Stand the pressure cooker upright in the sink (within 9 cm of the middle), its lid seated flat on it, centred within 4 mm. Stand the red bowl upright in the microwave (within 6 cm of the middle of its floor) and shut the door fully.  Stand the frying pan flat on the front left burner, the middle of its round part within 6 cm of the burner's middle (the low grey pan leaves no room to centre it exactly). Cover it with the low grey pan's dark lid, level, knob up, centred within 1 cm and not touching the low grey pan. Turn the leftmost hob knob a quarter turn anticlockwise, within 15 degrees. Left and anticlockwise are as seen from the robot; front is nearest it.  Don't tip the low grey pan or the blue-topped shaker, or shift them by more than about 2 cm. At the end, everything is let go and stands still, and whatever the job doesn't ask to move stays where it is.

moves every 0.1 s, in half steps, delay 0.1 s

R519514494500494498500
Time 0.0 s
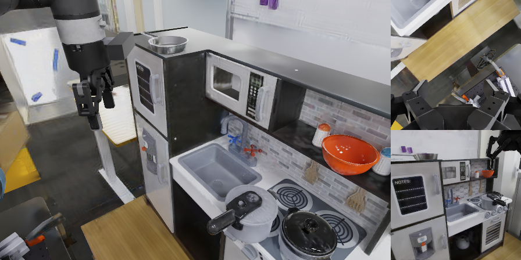C533 R456567370503600501501501400085

R541528488501490496500
R571548477501482496493
R586560472501478494493
R596570468501474494490
R596572470503474493500
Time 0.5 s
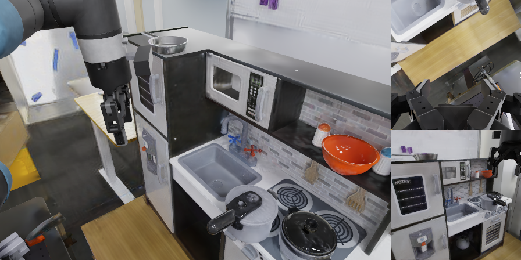C533 R467573367506600502511502401078

R596570468503474493492
R598572468503472493500
R598572468501472494492
R596574468501474494495
R596572468501474494491
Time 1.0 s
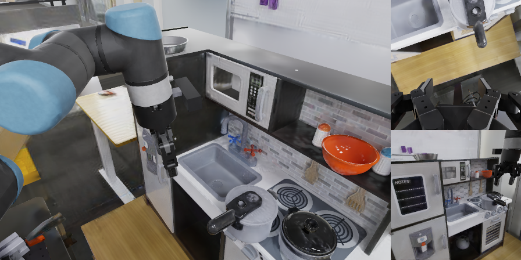C533 R489588360512599506532502405069

R596572468503474493495
R592570471503474493492
R588566471503476493500
R567550477501482496495
R552538482502486498500
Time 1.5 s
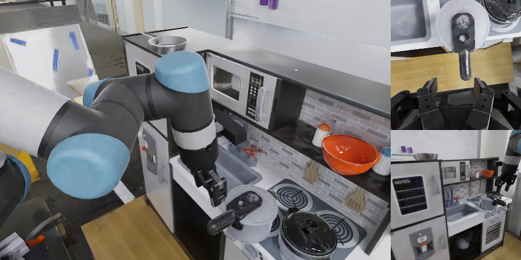C533 R513605352517598510551500414057

R529524491500492498500
R519516492
R506508497
R502504498
hold
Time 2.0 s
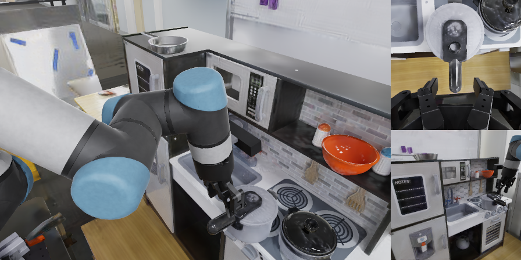C533 R518609350518598511556499417056

hold
R498504500
R498504500
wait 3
R503528504
R507552507
R510574510500502502495
R510574512500502500495
R508566511500502500492
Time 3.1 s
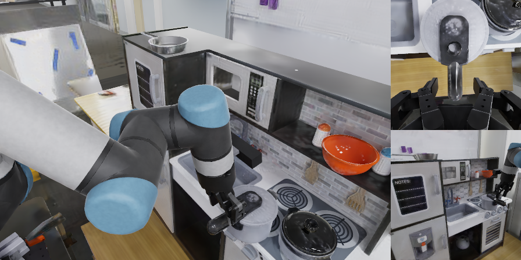C533 R520618351517598511555500417053

R508554509
R505536505500500500495
R503524506
R501510504
R499504504
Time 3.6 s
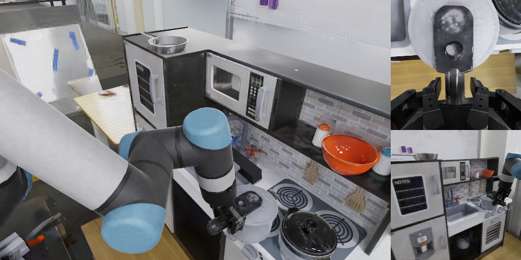C533 R522627353518598511555500416045

hold
hold
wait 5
R500500500500500500460
R500500500500500500460
R500500500500500500460
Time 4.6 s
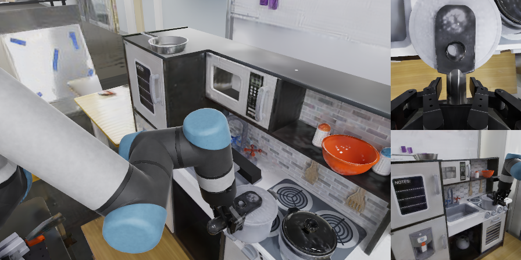C533 R521628353518598511555500416036

R500500500500500500472
R500500500500500500472
R500500500500500500472
R500488500
R500478500
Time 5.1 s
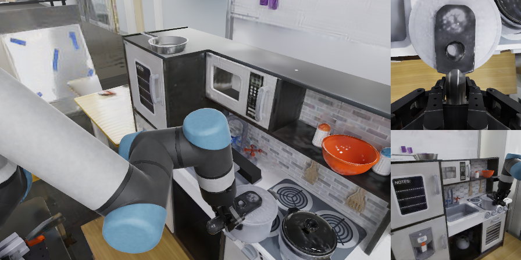C533 R521628353518598511555500416028

R503466507500492500490
R505464515500486500490
R511474535500472500490
R513488546500464500490
R517498556500458500490
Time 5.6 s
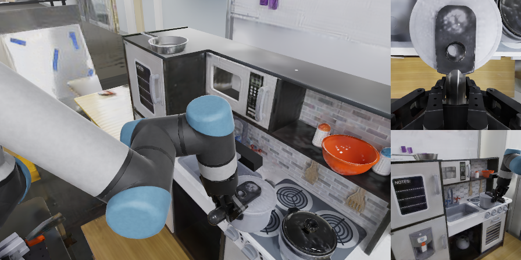C533 R522622355516598512561500421028

R515498556502458500490
R515498556502456500490
R515500556500456500490
R517502556500456500490
R515502556500456500490
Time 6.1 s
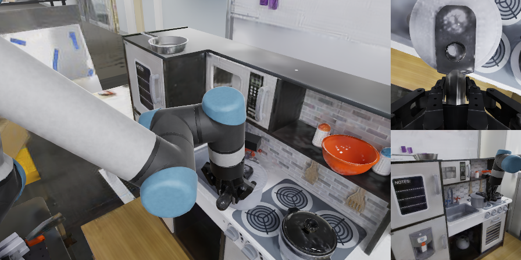C533 R525622368511598517584500445028

R514500554500456500490
R515500556500456500490
R515500556500458500490
R515502556502456500490
R514502554500456500490
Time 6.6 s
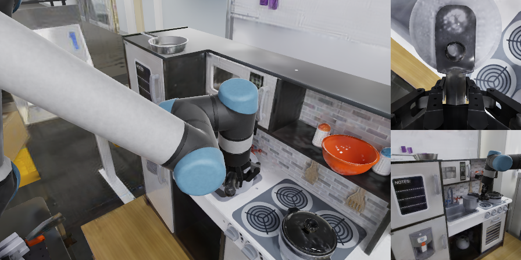C533 R528622381504598520598500480028

R515502556500456500490
R511510557500460502490
R504518556500462502490
R495538548500474502490
R488550543500484500490
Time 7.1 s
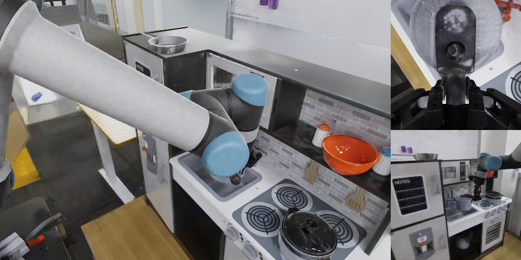C533 R530625394497598520599500511028

R484554534500492500490
R485548529500492500490
R489532518500494500490
R494522513
R497510507
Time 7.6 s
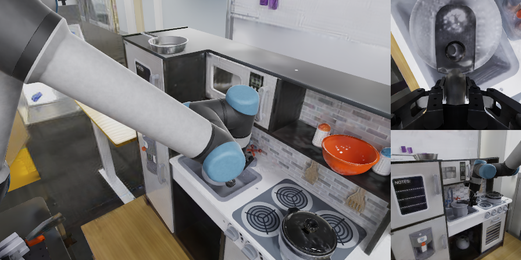C533 R527634400496598520598500518028

R498506502
hold
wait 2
R492510512
R482520526
R476528535
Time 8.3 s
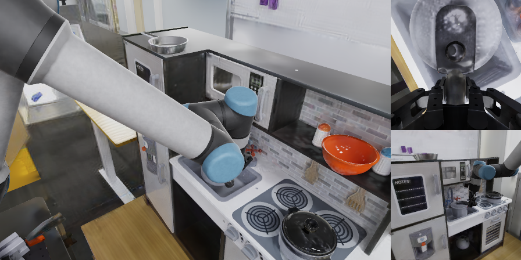C533 R526636402496598520598500518028

R478530533500502500490
R484532521
R490532512
R495526505
R498520502
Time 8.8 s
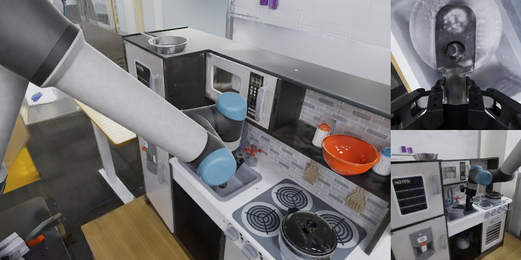C533 R522642407496598520598500518028

R498512502
R500506500
hold
hold
hold
R500502500500500500518
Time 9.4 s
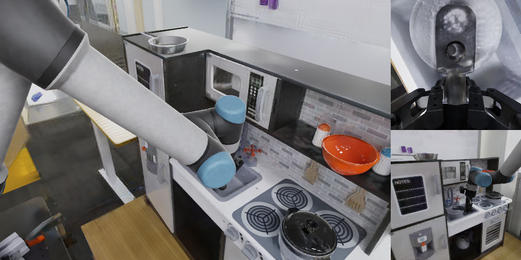C533 R522644407496598520598500518028

R500502500500500500518
R500502500500500500518
R500500500500500500512
hold
hold
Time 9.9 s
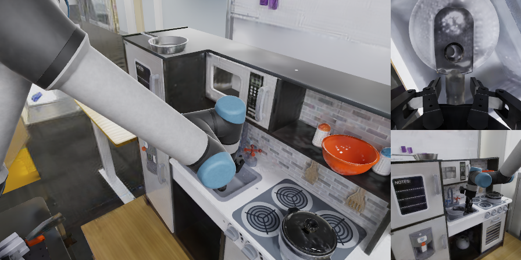C533 R522644407496598520598500518046

R499476496
R499450494
R499430482502508500500
R499428472506516499500
R495454452509528496500
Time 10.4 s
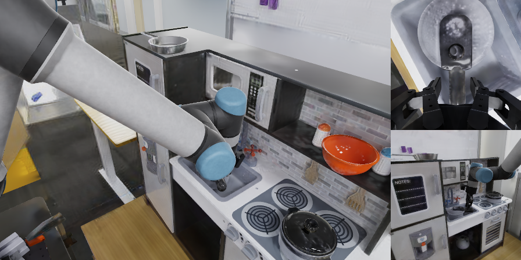C533 R522637406497598521599500515046

R493480442511536496500
R492500434513542495500
R494500436513544495500
R494500436513542494500
R494500436513542494500
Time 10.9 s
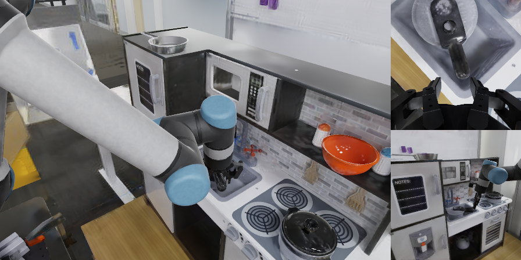C533 R520634393507595529599497486046

R494502434513542494500
R494502434513544495500
R494500434513542495500
R492500434513542495500
R492500436513542494500
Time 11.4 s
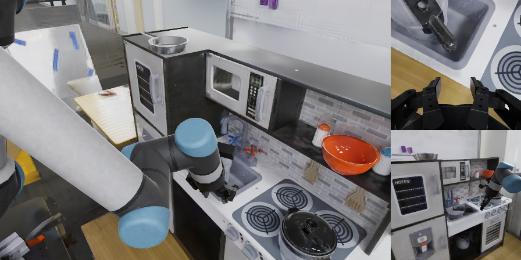C533 R518635380519592534590497457046

R494502436513544494500
R498506437513542492500
R501512439510540488500
R511534459498530478500
R522552478488522470500
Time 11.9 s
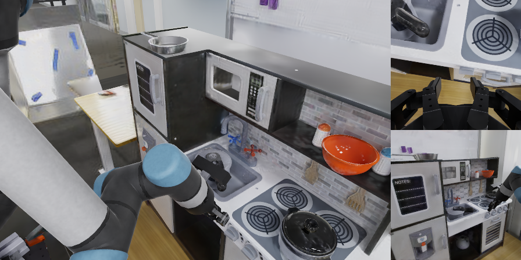C533 R517638365538587532570496429046

R529564495479514465500
R529564501480510467500
R523552504481506475500
R519540505486504480500
R513520502492504489500
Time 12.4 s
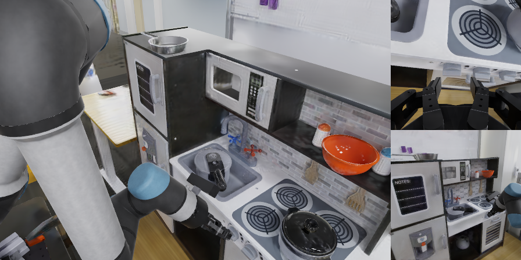C533 R522650363560578516559471425046

R507514503497502493500
R504504501
R503502504
R502498502
hold
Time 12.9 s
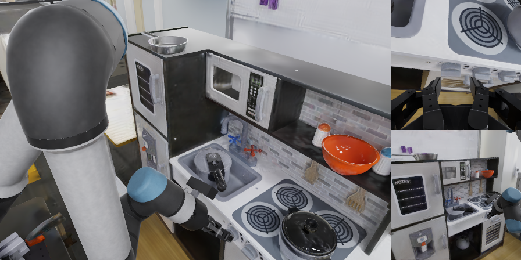C533 R523653363563576513557466425046

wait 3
R509506502
R515514503
R519522505
R519522505
R513518504
R506512501
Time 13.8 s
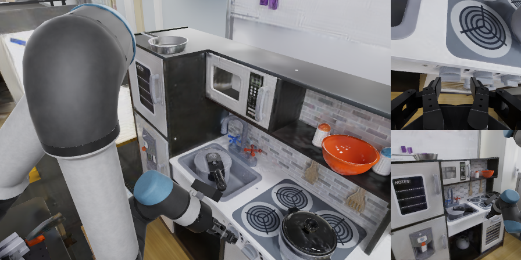C533 R527656364564576513557466425046

R500508500496500499500
R500506500493500495500
R500508500488500490500
R502508498483500487500
R502508498479500486500
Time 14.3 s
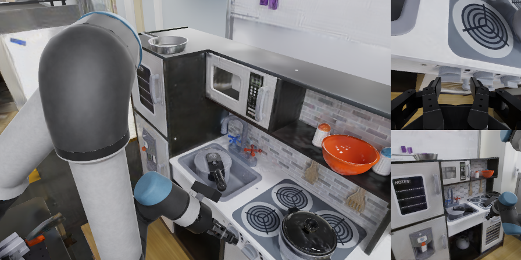C533 R527658364566575511555462426046

R503506495479500484500
R503506495479500484500
R505504495476500482500
R503502495479500486500
R503500495483500487500
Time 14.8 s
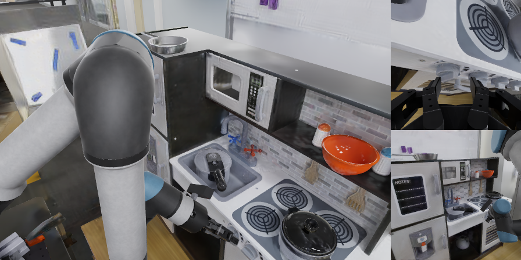C533 R528659363575566498549442435046

R501500496491500494500
R502500498493500495500
hold
hold
hold
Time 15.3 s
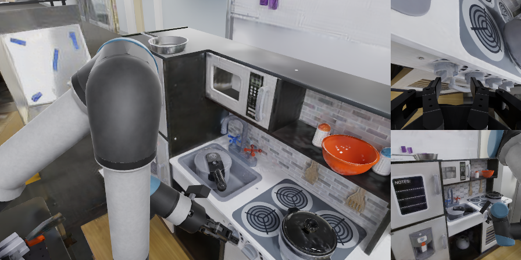C533 R528659362578562493546435439046

hold
R480486504
R460470503
R434444508500498500500
R422428508502498500500
R451410519509486506500
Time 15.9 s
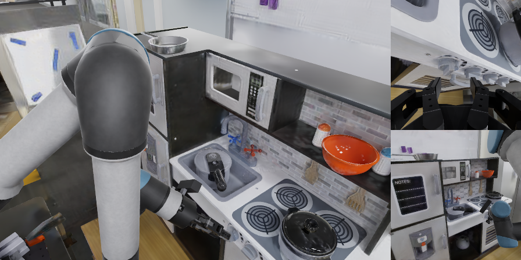C533 R521653363578562494546435440046

R487402527516476511500
R524398532523468514500
R530402531523468514500
R536404530523468516500
R534404530523468516500
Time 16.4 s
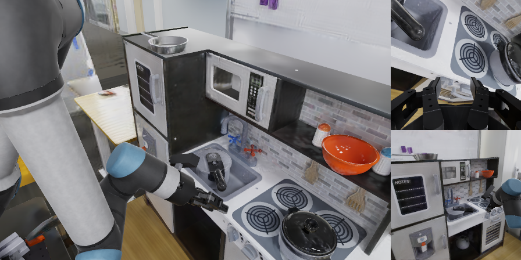C533 R520632370571568518564449442046

R536404530523468514495
R536404528523468514495
R536404528521468514494
R536404528523468516500
R536404530523466514500
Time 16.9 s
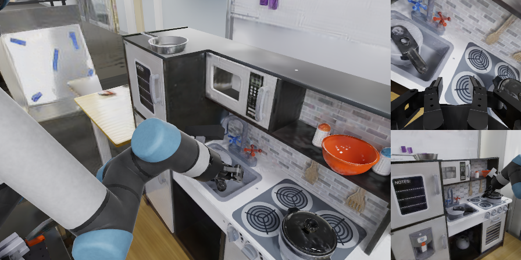C533 R527611377554571546583468454040

R536402528523466514500
R534402528521468514500
R534402528521468514500
R534404528523468514500
R536402528523468514500
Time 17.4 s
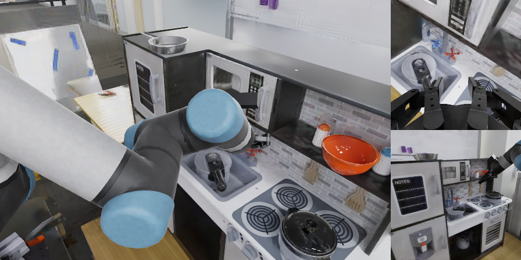C533 R535590384530565570595485474040

R533408526523470516495
R533412524521470514495
R526434518516476511495
R521450512512482508500
R511472506507490505500
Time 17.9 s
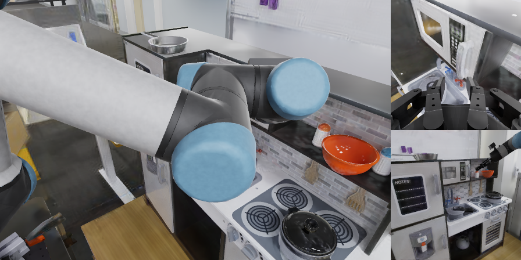C533 R542571390506555583600498494034

R509482504505494503500
R502494502
hold
hold
hold
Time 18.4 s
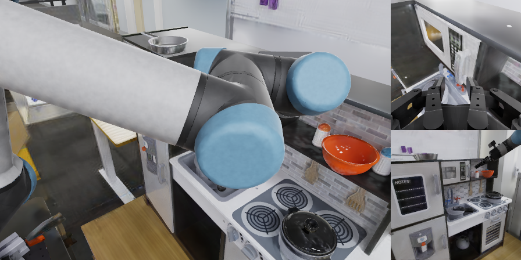C533 R543568391501553585600500498034

hold
R501510516
R502520534
R503530546
R501530547
R499528539
R500524533
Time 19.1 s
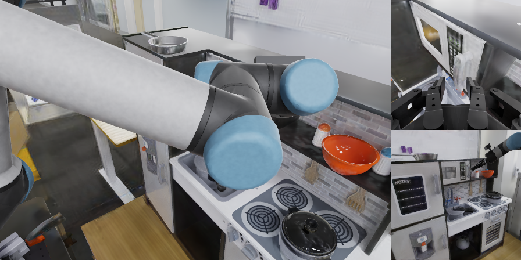C533 R543572398502553585600500498034

R500518522
R499512518
R498508509
R499506504
R498504500
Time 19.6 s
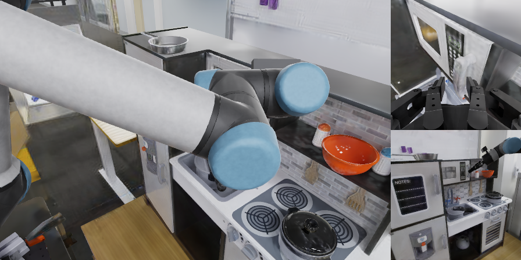C533 R543575403502553585600500498034

hold
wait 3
R478500490500508500500
R456500480500518500500
R418500466500530500500
R397498460500538500500
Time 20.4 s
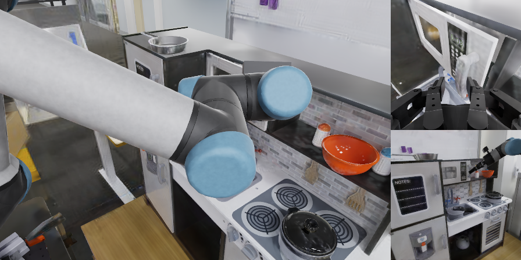C533 R538576401507553585600501492034

R377498464500544500500
R375494472500546498500
R372496489500546498500
R371496497500546500500
R374496513500544500500
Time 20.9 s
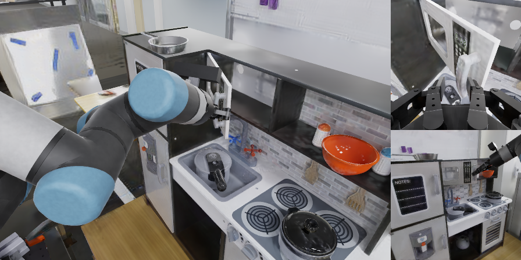C533 R513576395532553579593500462034

R374496521500544500500
R381496536500544498500
R384498546500544500500
R409498545500534500500
R430498539500526500500
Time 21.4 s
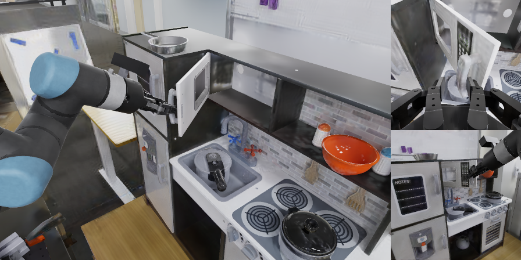C533 R486576401557553563574500433034

R460498524500516500500
R475498517500510500500
R491498506
R496496503
hold
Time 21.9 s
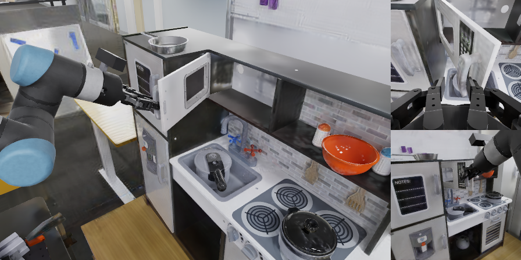C533 R475576407564553555565500424034

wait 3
R483496485
R464494470
R448492451
R449492444
R494494422
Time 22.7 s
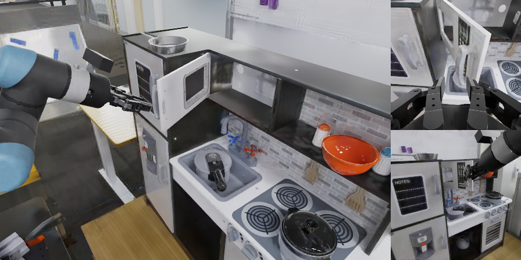C533 R469574401565553555565500424034

R537498406
R578500396
R586502403500498498500
R601502418497494496500
R611502430495490495500
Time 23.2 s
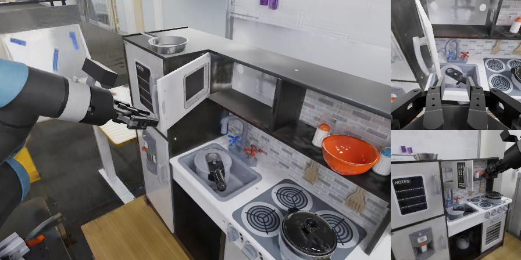C533 R480574381564553555565500424034

R621504451495486493500
R627506460494484491500
R628506468494482491500
R628504468492482491500
R628504468492482491500
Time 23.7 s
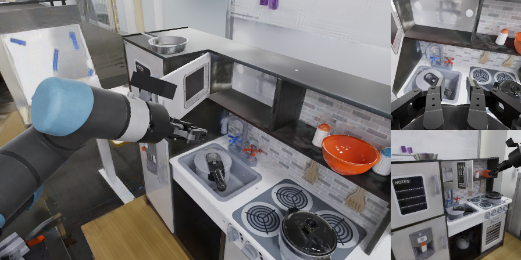C533 R504575371561552560573493432034

R628504468492482489500
R628504468492482489500
R628504468492482491500
R628506468492482491500
R628506468494482491500
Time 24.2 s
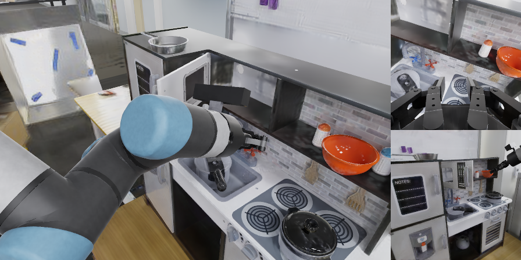C533 R533575365556551565581483443034

R624506469494484491500
R622506469495484493500
R597506474495486493500
R576506480495488495500
R543504488497494496500
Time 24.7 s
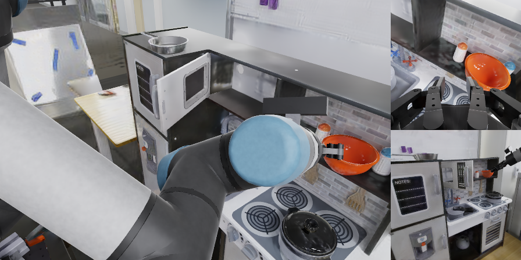C533 R560576358550551570586475456034

R529502491
R509502496
R506502497
hold
hold
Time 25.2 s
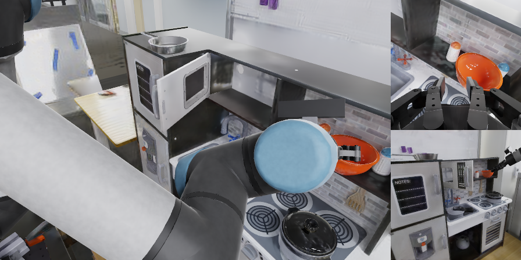C533 R566576357549551570587473458034

hold
hold
R512502520
R524502542
R533510555
R530514553
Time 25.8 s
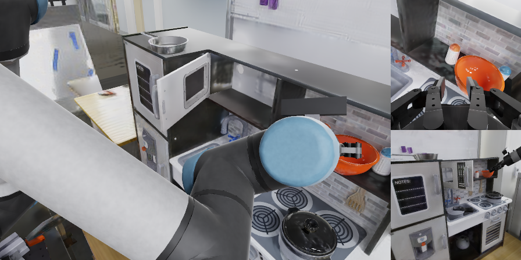C533 R569577361550551570587473458034

R526522544500500500495
R524522540500500500495
R515518528500500500494
R510512522
R504506511
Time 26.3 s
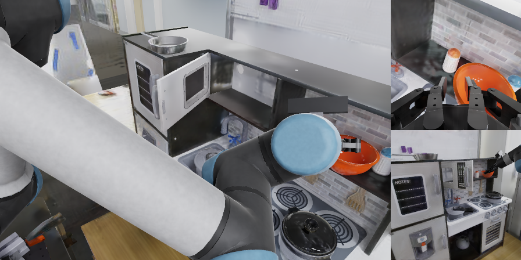C533 R574581369550551570587473458029

R503504507
hold
hold
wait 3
R498498500500500500472
R498498500500500500472
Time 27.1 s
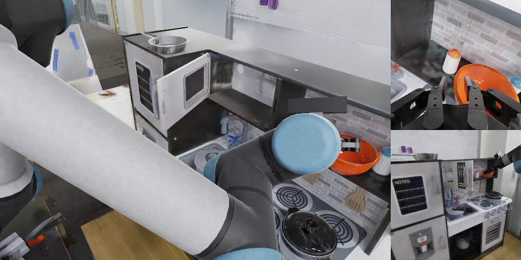C533 R575582370550551570587473458027

R498498500500500500474
R500500500500500500489
R500500500500500500491
R500500500500500500491
R491486494500500500491
R481472485
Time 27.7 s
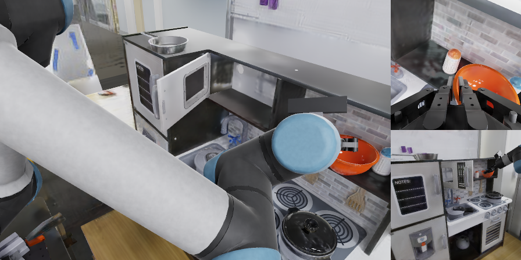C533 R574582370550551570587473458009

R448472461
R422484439
R391494449500494500491
R383494473500488500491
R387496527500478500491
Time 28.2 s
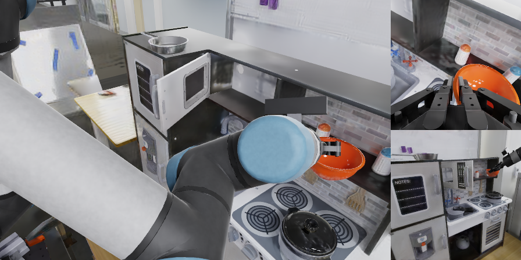C533 R562578362549551571587474459009

R398496562500474500491
R407498593500470498491
R408498596500472498491
R410498598500470500491
R408498598500470500491
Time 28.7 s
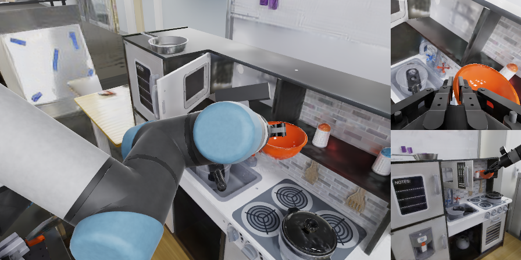C533 R536578378532551579594473479009

R410498596500470500491
R408500598502470500491
R425500601502472500491
R441500607502474500491
R481500607500482500491
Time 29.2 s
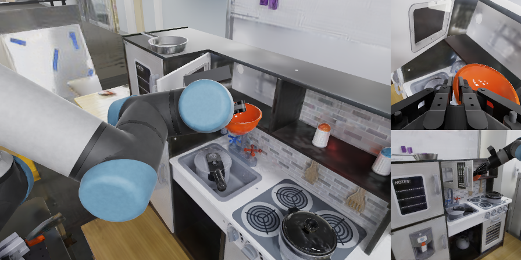C533 R518578400513551585596474501009

R511502602500488500491
R543504592
R554504582
R553502565
R544502553
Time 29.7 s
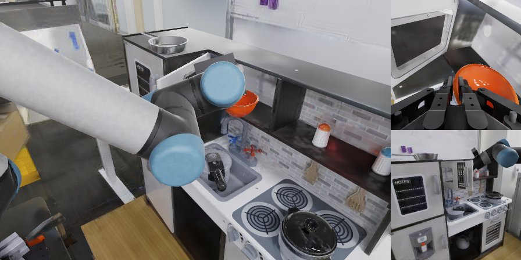C533 R522578421507551586596473507009

R529502533
R518502521
R508502509
R505502503
hold
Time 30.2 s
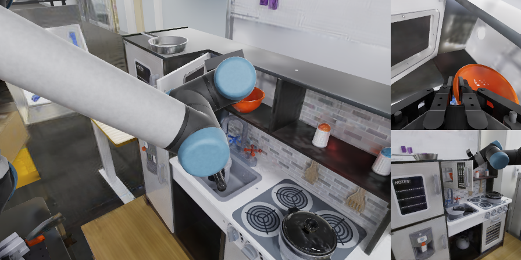C533 R527579427507551586596474507009

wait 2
R512502512498502500491
R521504525
R527504536496504501491
R527504536
R524506530498504502491
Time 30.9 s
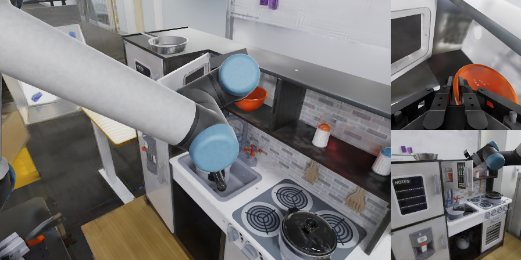C533 R530579431508552585596474507009

R521508525
R513508516
R510506512
R505504505
R503502504
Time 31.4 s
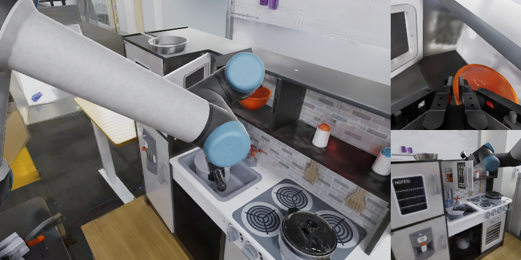C533 R534581436509553585597475505009

hold
hold
hold
R500500500498500500525
R500500500498500500525
R500500500500500500525
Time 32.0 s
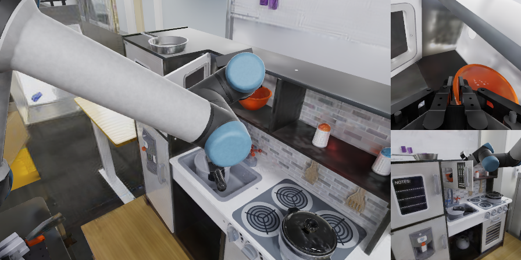C533 R535581436509553584597475505009

R500498500500500498514
hold
hold
hold
hold
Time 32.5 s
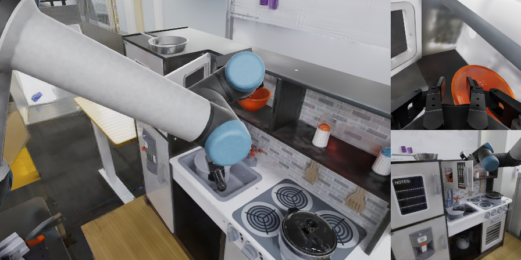C533 R535581436509553584597475505034

R496486478
R494474458
R476472425500502502500
R463478409502504502500
R444490405503520504495
R442492417505532505495
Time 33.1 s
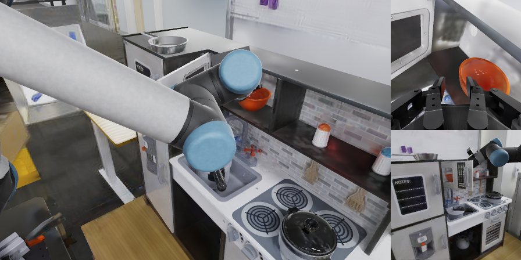C533 R530577423511553584597475503034

R437498426506544509491
R440498428506544509495
R440498430506546509491
R440498430506544509500
R440498430506544511491
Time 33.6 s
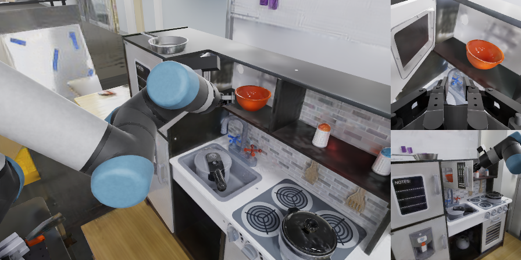C533 R516576407534551579594482471022

R440500430506544511500
R442500429506546509492
R442498429506546509500
R440498428506544509492
R440498428506544509495
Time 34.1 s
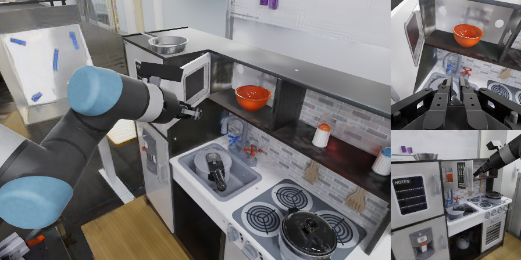C533 R502576392555551566580491440011

R439500434506544509492
R438500442506546509500
R431500470505546507494
R426500495505546505500
R420500539503544504500
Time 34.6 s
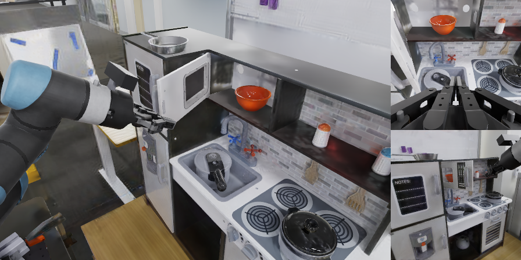C533 R488575380572553546554499416002

R416502564502544502500
R413502589500542500500
R414502593500542500500
R436498593500542500499
R457500587500542500499
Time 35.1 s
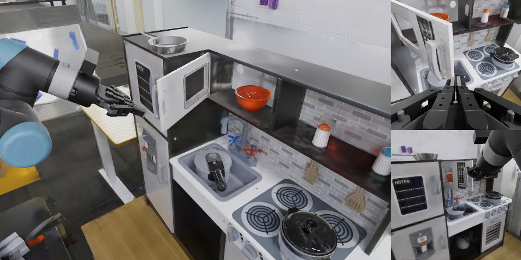C533 R471575394582553522526500404001

R496498564500536500499
R517500546500526500499
R526500522500516500499
R517502515500510500499
R507502505
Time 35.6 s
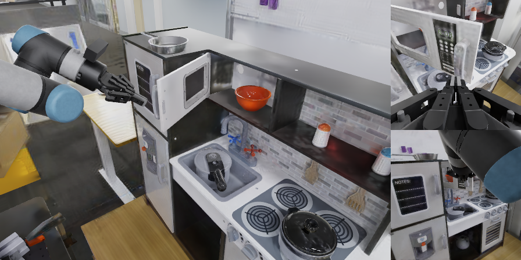C533 R469575407585553501501500400001

R503502504
hold
hold
R522500488500496500499
R544500474500494500499
R577500453500486500499
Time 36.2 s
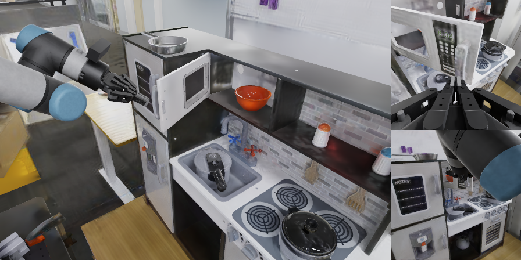C533 R471575407585553501501500400001

R595500444500482500499
R613500442500476498499
R618500447500474498499
R623500461500474500499
R624500469498474500499
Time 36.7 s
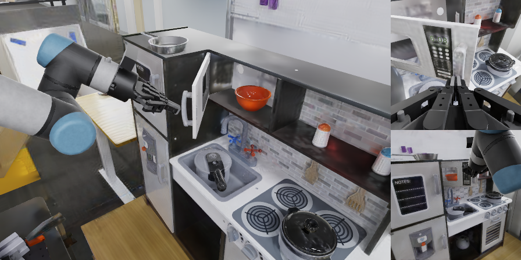C533 R494575396584553515517500401001

R627502484500476500499
R629502494500474500499
R623500508500476500499
R614498513500478500499
R590500516500482500499
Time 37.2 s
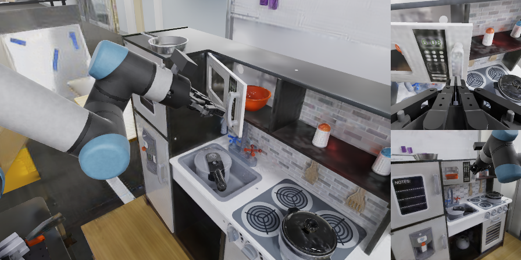C533 R522575395579553531536500407001

R574502515500486500499
R554502514498488500499
R547502514500490500499
R534502510500492500499
R528502509
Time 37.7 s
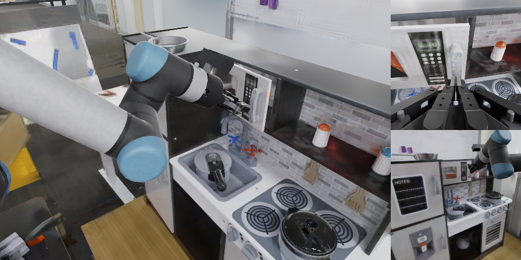C533 R535575398575553538545500411001

R520500507500496500499
R517500505
R511502502
R506502499
hold
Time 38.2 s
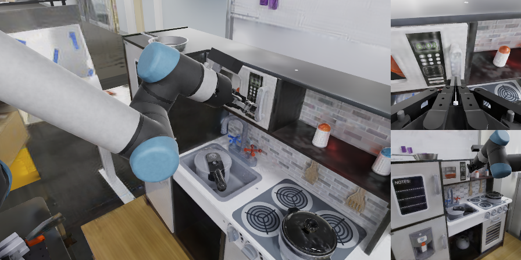C533 R540575400574553541548500412001

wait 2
R477492496
R450482495
R424454508501510504499
R419432525504520509499
R423412545507532515499
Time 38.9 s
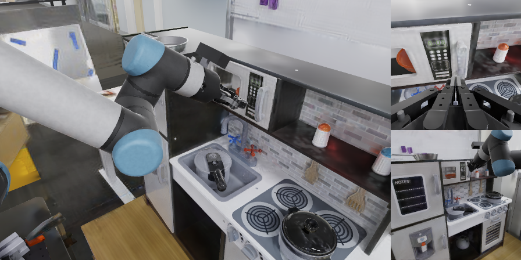C533 R531570400575554539545501411001

R434406551509538517499
R439402556509540517499
R440402558509540517499
R436406561509540517499
R435412565510540519499
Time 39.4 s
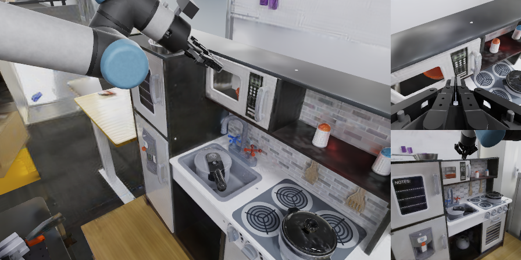C533 R517550412575563520516511402001

R429422568512540518514
R426432575512540518500
R421446580509540517509
R420454584509540517500
R415470589509538517504
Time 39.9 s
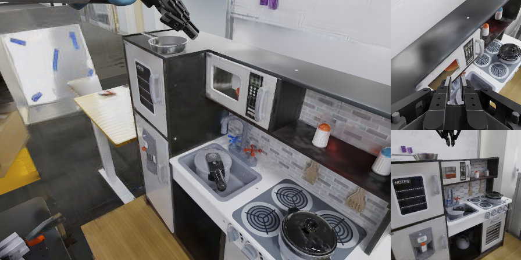C533 R500534428569572502483519403013

R414478593510538519509
R410490598507538517517
R410494598509538517510
R410500598509536515517
R410500598509536517509
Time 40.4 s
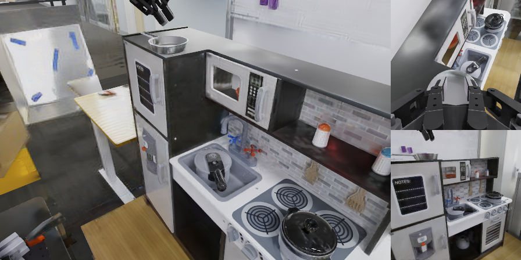C533 R481530449557581488452520415029

R412502596507534517517
R414502593507534517509
R432502574506526513512
R448502559506522509500
R470502534503512506505
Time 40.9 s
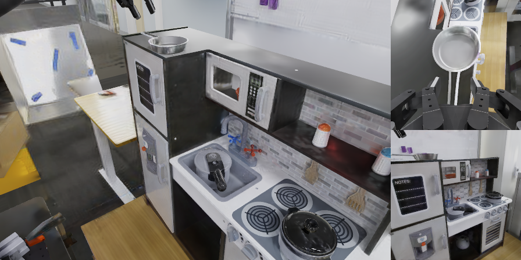C533 R464530467543588480431518430047

R478502524503508504500
R490502510
R493502505
hold
R498502502
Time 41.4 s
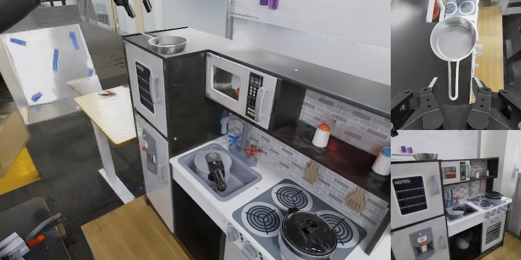C533 R460530472540589479427517434052

R498502502
R498502502
R498502500
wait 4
R512514498497500505500
R524530496492498512500
R535548491489498518493
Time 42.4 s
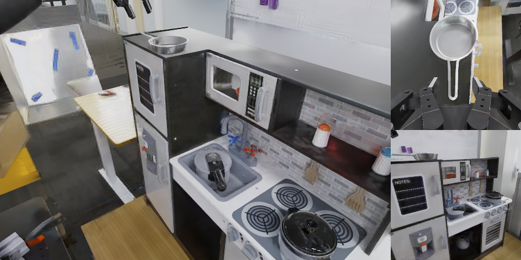C533 R461532472538590478426515434052

R539552491489498518493
R534552488492500514493
R528550489495500507500
R520542486
R516534489
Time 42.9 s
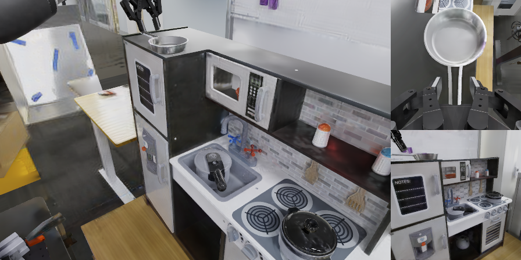C533 R467543470529592473426504433044

R512520490
R511514492
R507504493
R505500495
R505496495
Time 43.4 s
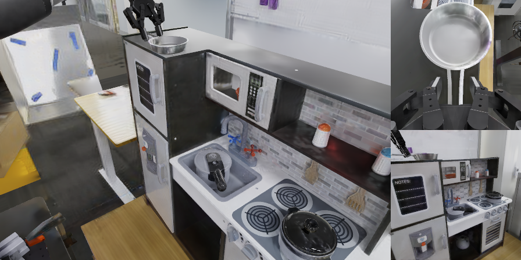C533 R468548469529592473426503433044

R506496497
R506496497
R506496497
R504498497
hold
hold
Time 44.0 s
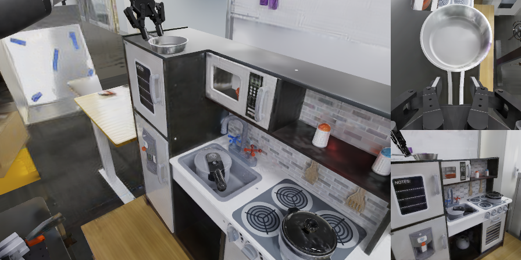C533 R469547468529592473426503433044

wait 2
R500498498500500500460
R500498498500500500460
R500500500500500500460
R500500500500500500473
R500502500500500500475
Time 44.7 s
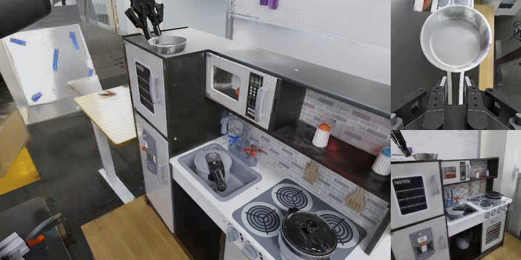C533 R469547468529592473426504433025

R500502500500500500475
R500492500500500500475
R500480500
R507472482500494502490
R516472465500488502490
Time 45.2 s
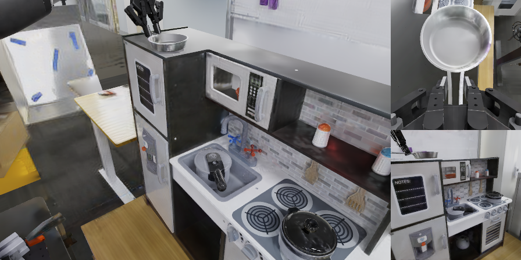C533 R469545468529592473426504433025

R531484425500472500490
R540492399500464500490
R547500379500456500490
R549496379500456500490
R547498381500456500490
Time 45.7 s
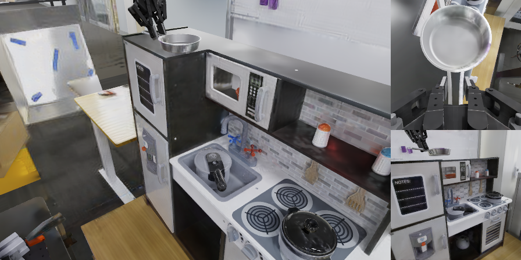C533 R476542451533592479441503419025

R547498379500456500490
R547500379502458500490
R547500379502456500490
R547512383502458500490
R548522385500458500490
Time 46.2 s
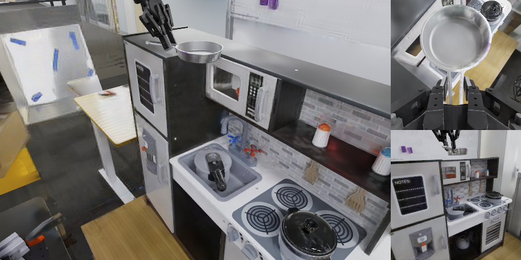C533 R488542421538592494476503403025

R548550396500464500490
R545566404500466500490
R542590421500474500490
R538600430500478498490
R536610440500482500490
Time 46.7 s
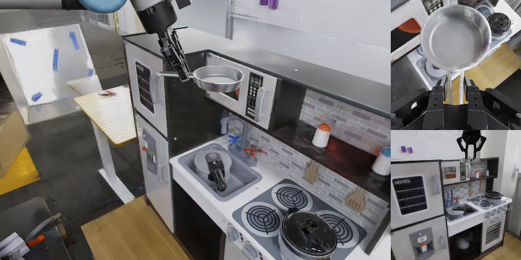C533 R497554401539592503501503400025

R536608440502482500490
R538610442502482500490
R538612444502482500490
R541614448500484500490
R543614449500486500490
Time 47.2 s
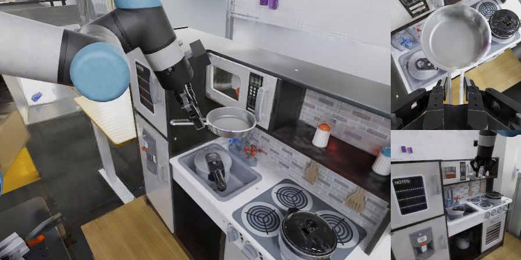C533 R506578387538592509515504401025

R546614451500486500490
R548614452500486500490
R551614456500488502490
R554614460500490500490
R554610461500490502490
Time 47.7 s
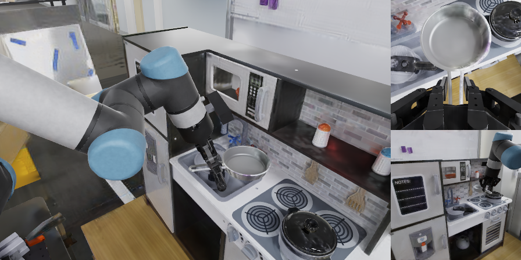C533 R517605375537592513526503403025

R552610462500490500490
R541588470500492502490
R531568478
R516538489500496500490
R511524492
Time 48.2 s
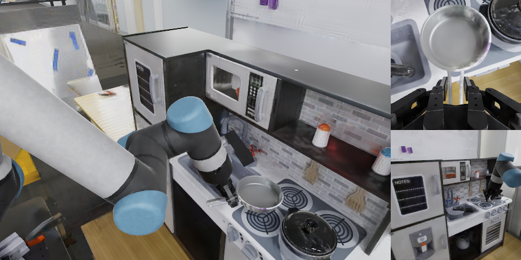C533 R527624368536592515531504405025

R504510497
R502506500
hold
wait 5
R500516500
R500532498
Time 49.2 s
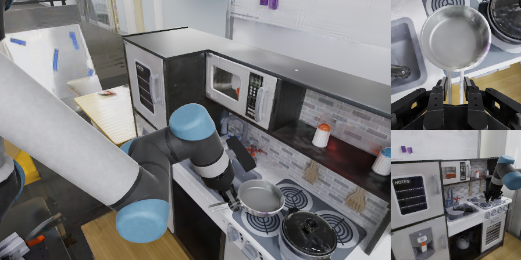C533 R528627367536592516532503405025

R499542496
R499540496
R497536496
R497532496
R498524498
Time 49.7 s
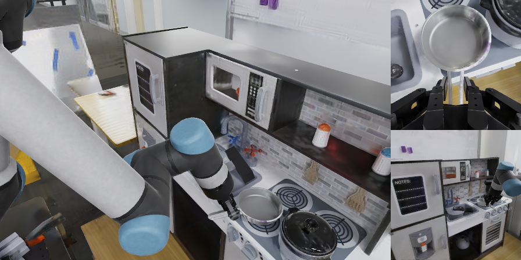C533 R528635367536592516532503405025

R500518498
R500510498
R498504498
hold
hold
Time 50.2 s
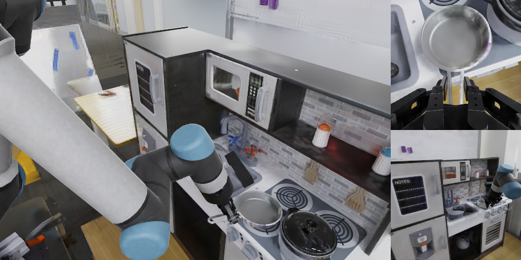C533 R528638367536592516532503405025

hold
R500500500500500502519
R500500500500500502519
R500500500500500500519
R500498498500500500511
hold
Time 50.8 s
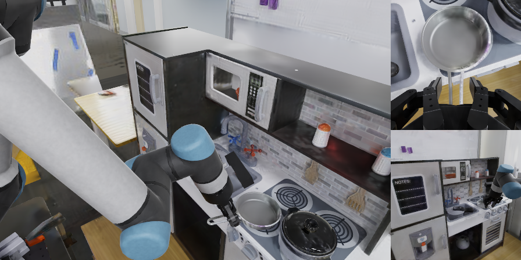C533 R528638367536592516532504405044

hold
hold
hold
R495474495
R490448490
R511414482500494498500
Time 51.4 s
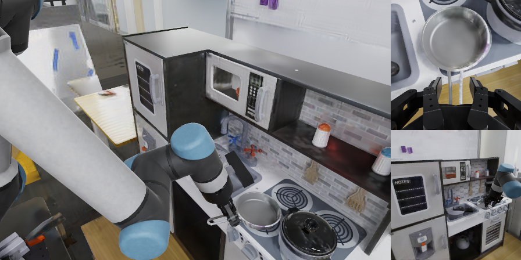C533 R527636366535592516532504405044

R536400475498490498500
R567398467496484499500
R581408463496486501500
R599438455498486500506
R611460451498488500506
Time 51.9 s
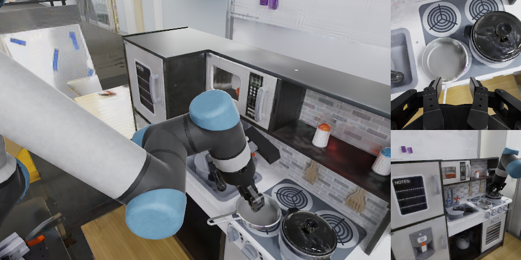C533 R539615360534592517541502409044

R614486448498490500509
R612492449498490500500
R590500457498494500505
R569502467498494500500
R539504482
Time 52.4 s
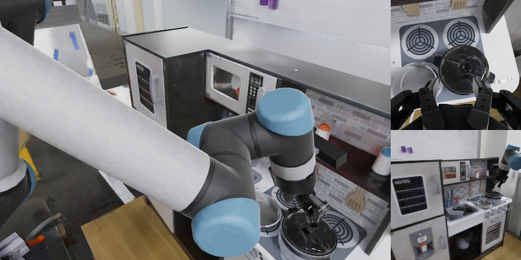C533 R562611349534592518547500412054

R524504487
R509504494
R504504497
hold
R500504500
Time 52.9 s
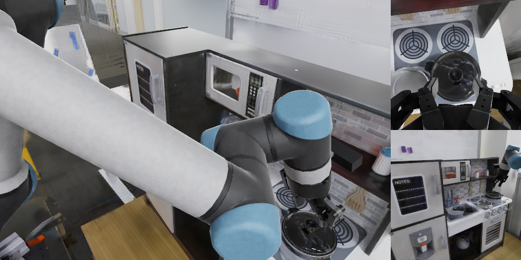C533 R567611347533593518548500412055

R500504500
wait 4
R507518503
R511534504
R516544507
R516542509
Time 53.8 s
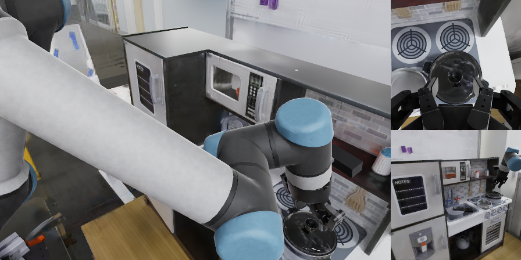C533 R568615347533593518548500412055

R514536510500500500493
R512532510500500500493
R508522509500500500491
R505516507
R503506506
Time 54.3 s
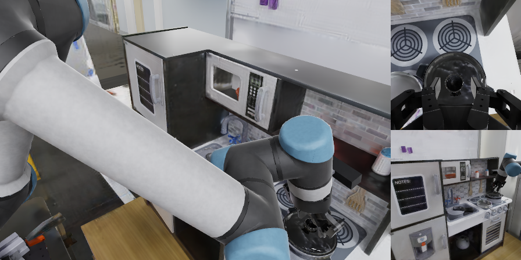C533 R570622348533593518548500412047

R501502504
R501498504
hold
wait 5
R500500500500500500460
R500500500500500500460
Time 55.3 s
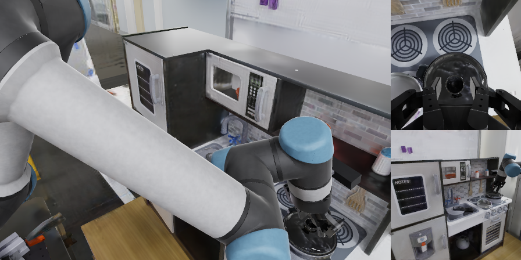C533 R571623349533593518548500412046

R500500500500500500460
R500500500500500500472
R500500500500500500472
R500500500500500500472
R500488500
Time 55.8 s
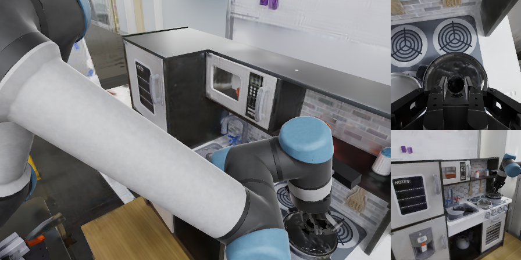C533 R571623349533593518548500412028

R500476500
R484468515
R469468532
R440480560
R423490577
R411500590
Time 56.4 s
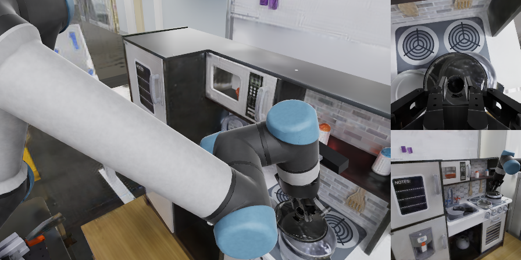C533 R564618356532593518548500412028

R414500587
R432508570
R449516552
R473516527
R483512517
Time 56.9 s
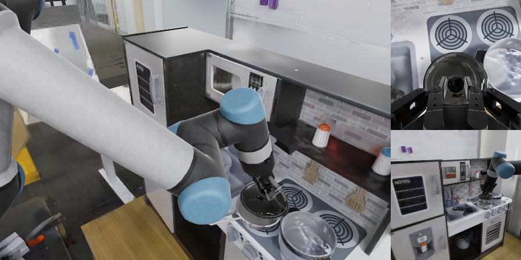C533 R549620371532593518548500412028

R495504505
R496502503
hold
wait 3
R500514500
R500530500
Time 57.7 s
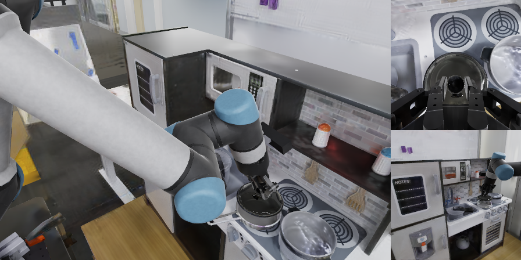C533 R546622373533593518548500412028

R500538500
R500534500
R500526500
R500520500
R500512500
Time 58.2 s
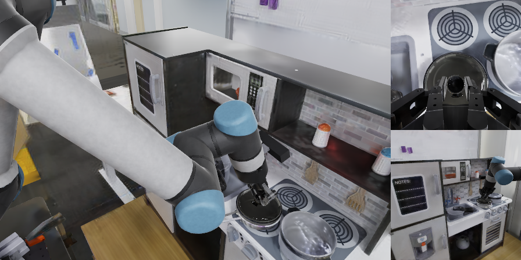C533 R547628373533593518548500412028

R500508500
R498504500
R498504500
hold
hold
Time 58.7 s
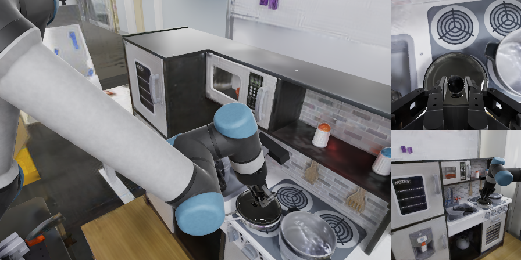C533 R547629373533593518548500412028

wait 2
R500500500500500500522
R500500500500500500522
R500500500500500500522
R500500500500500500514
R491478496
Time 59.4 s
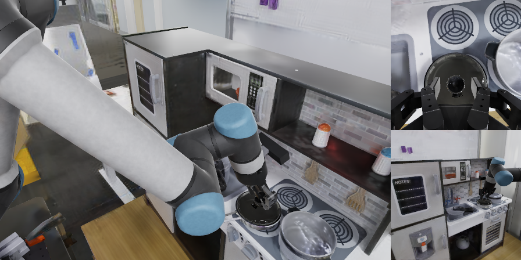C533 R547629373533593518548500412049

R484454491
R466426480
R456416472
R437410459
R432410454
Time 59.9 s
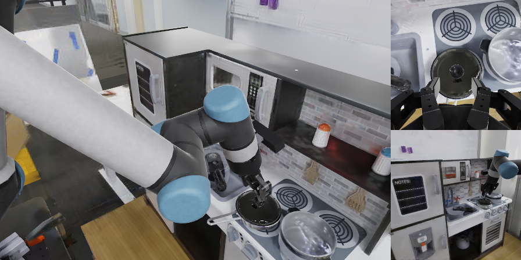C533 R541619371533593518548500412050

R430412450
R432416454
R446434463
R460450473
R478470482
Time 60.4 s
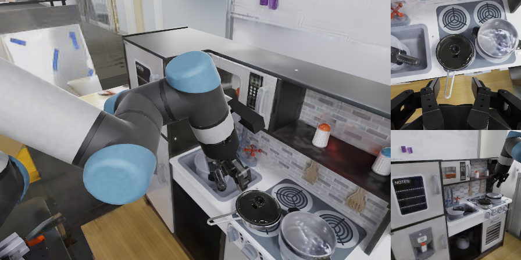C533 R526601361533593518548500412050

R485480486
R493492493
R497496496
hold
R500496498
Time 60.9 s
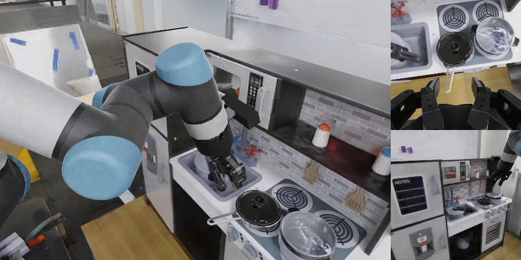C533 R523597359533593518548500412050

hold
hold
hold
hold
hold
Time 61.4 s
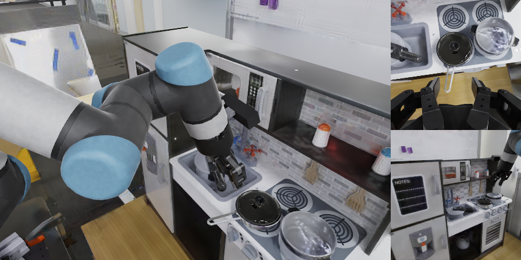C533 R523597359533593518548500412050

hold
hold
hold
hold
hold
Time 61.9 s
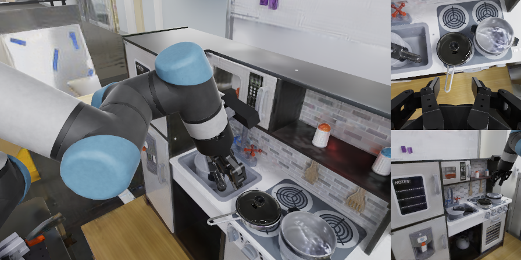C533 R523597359533593518548500412050

done
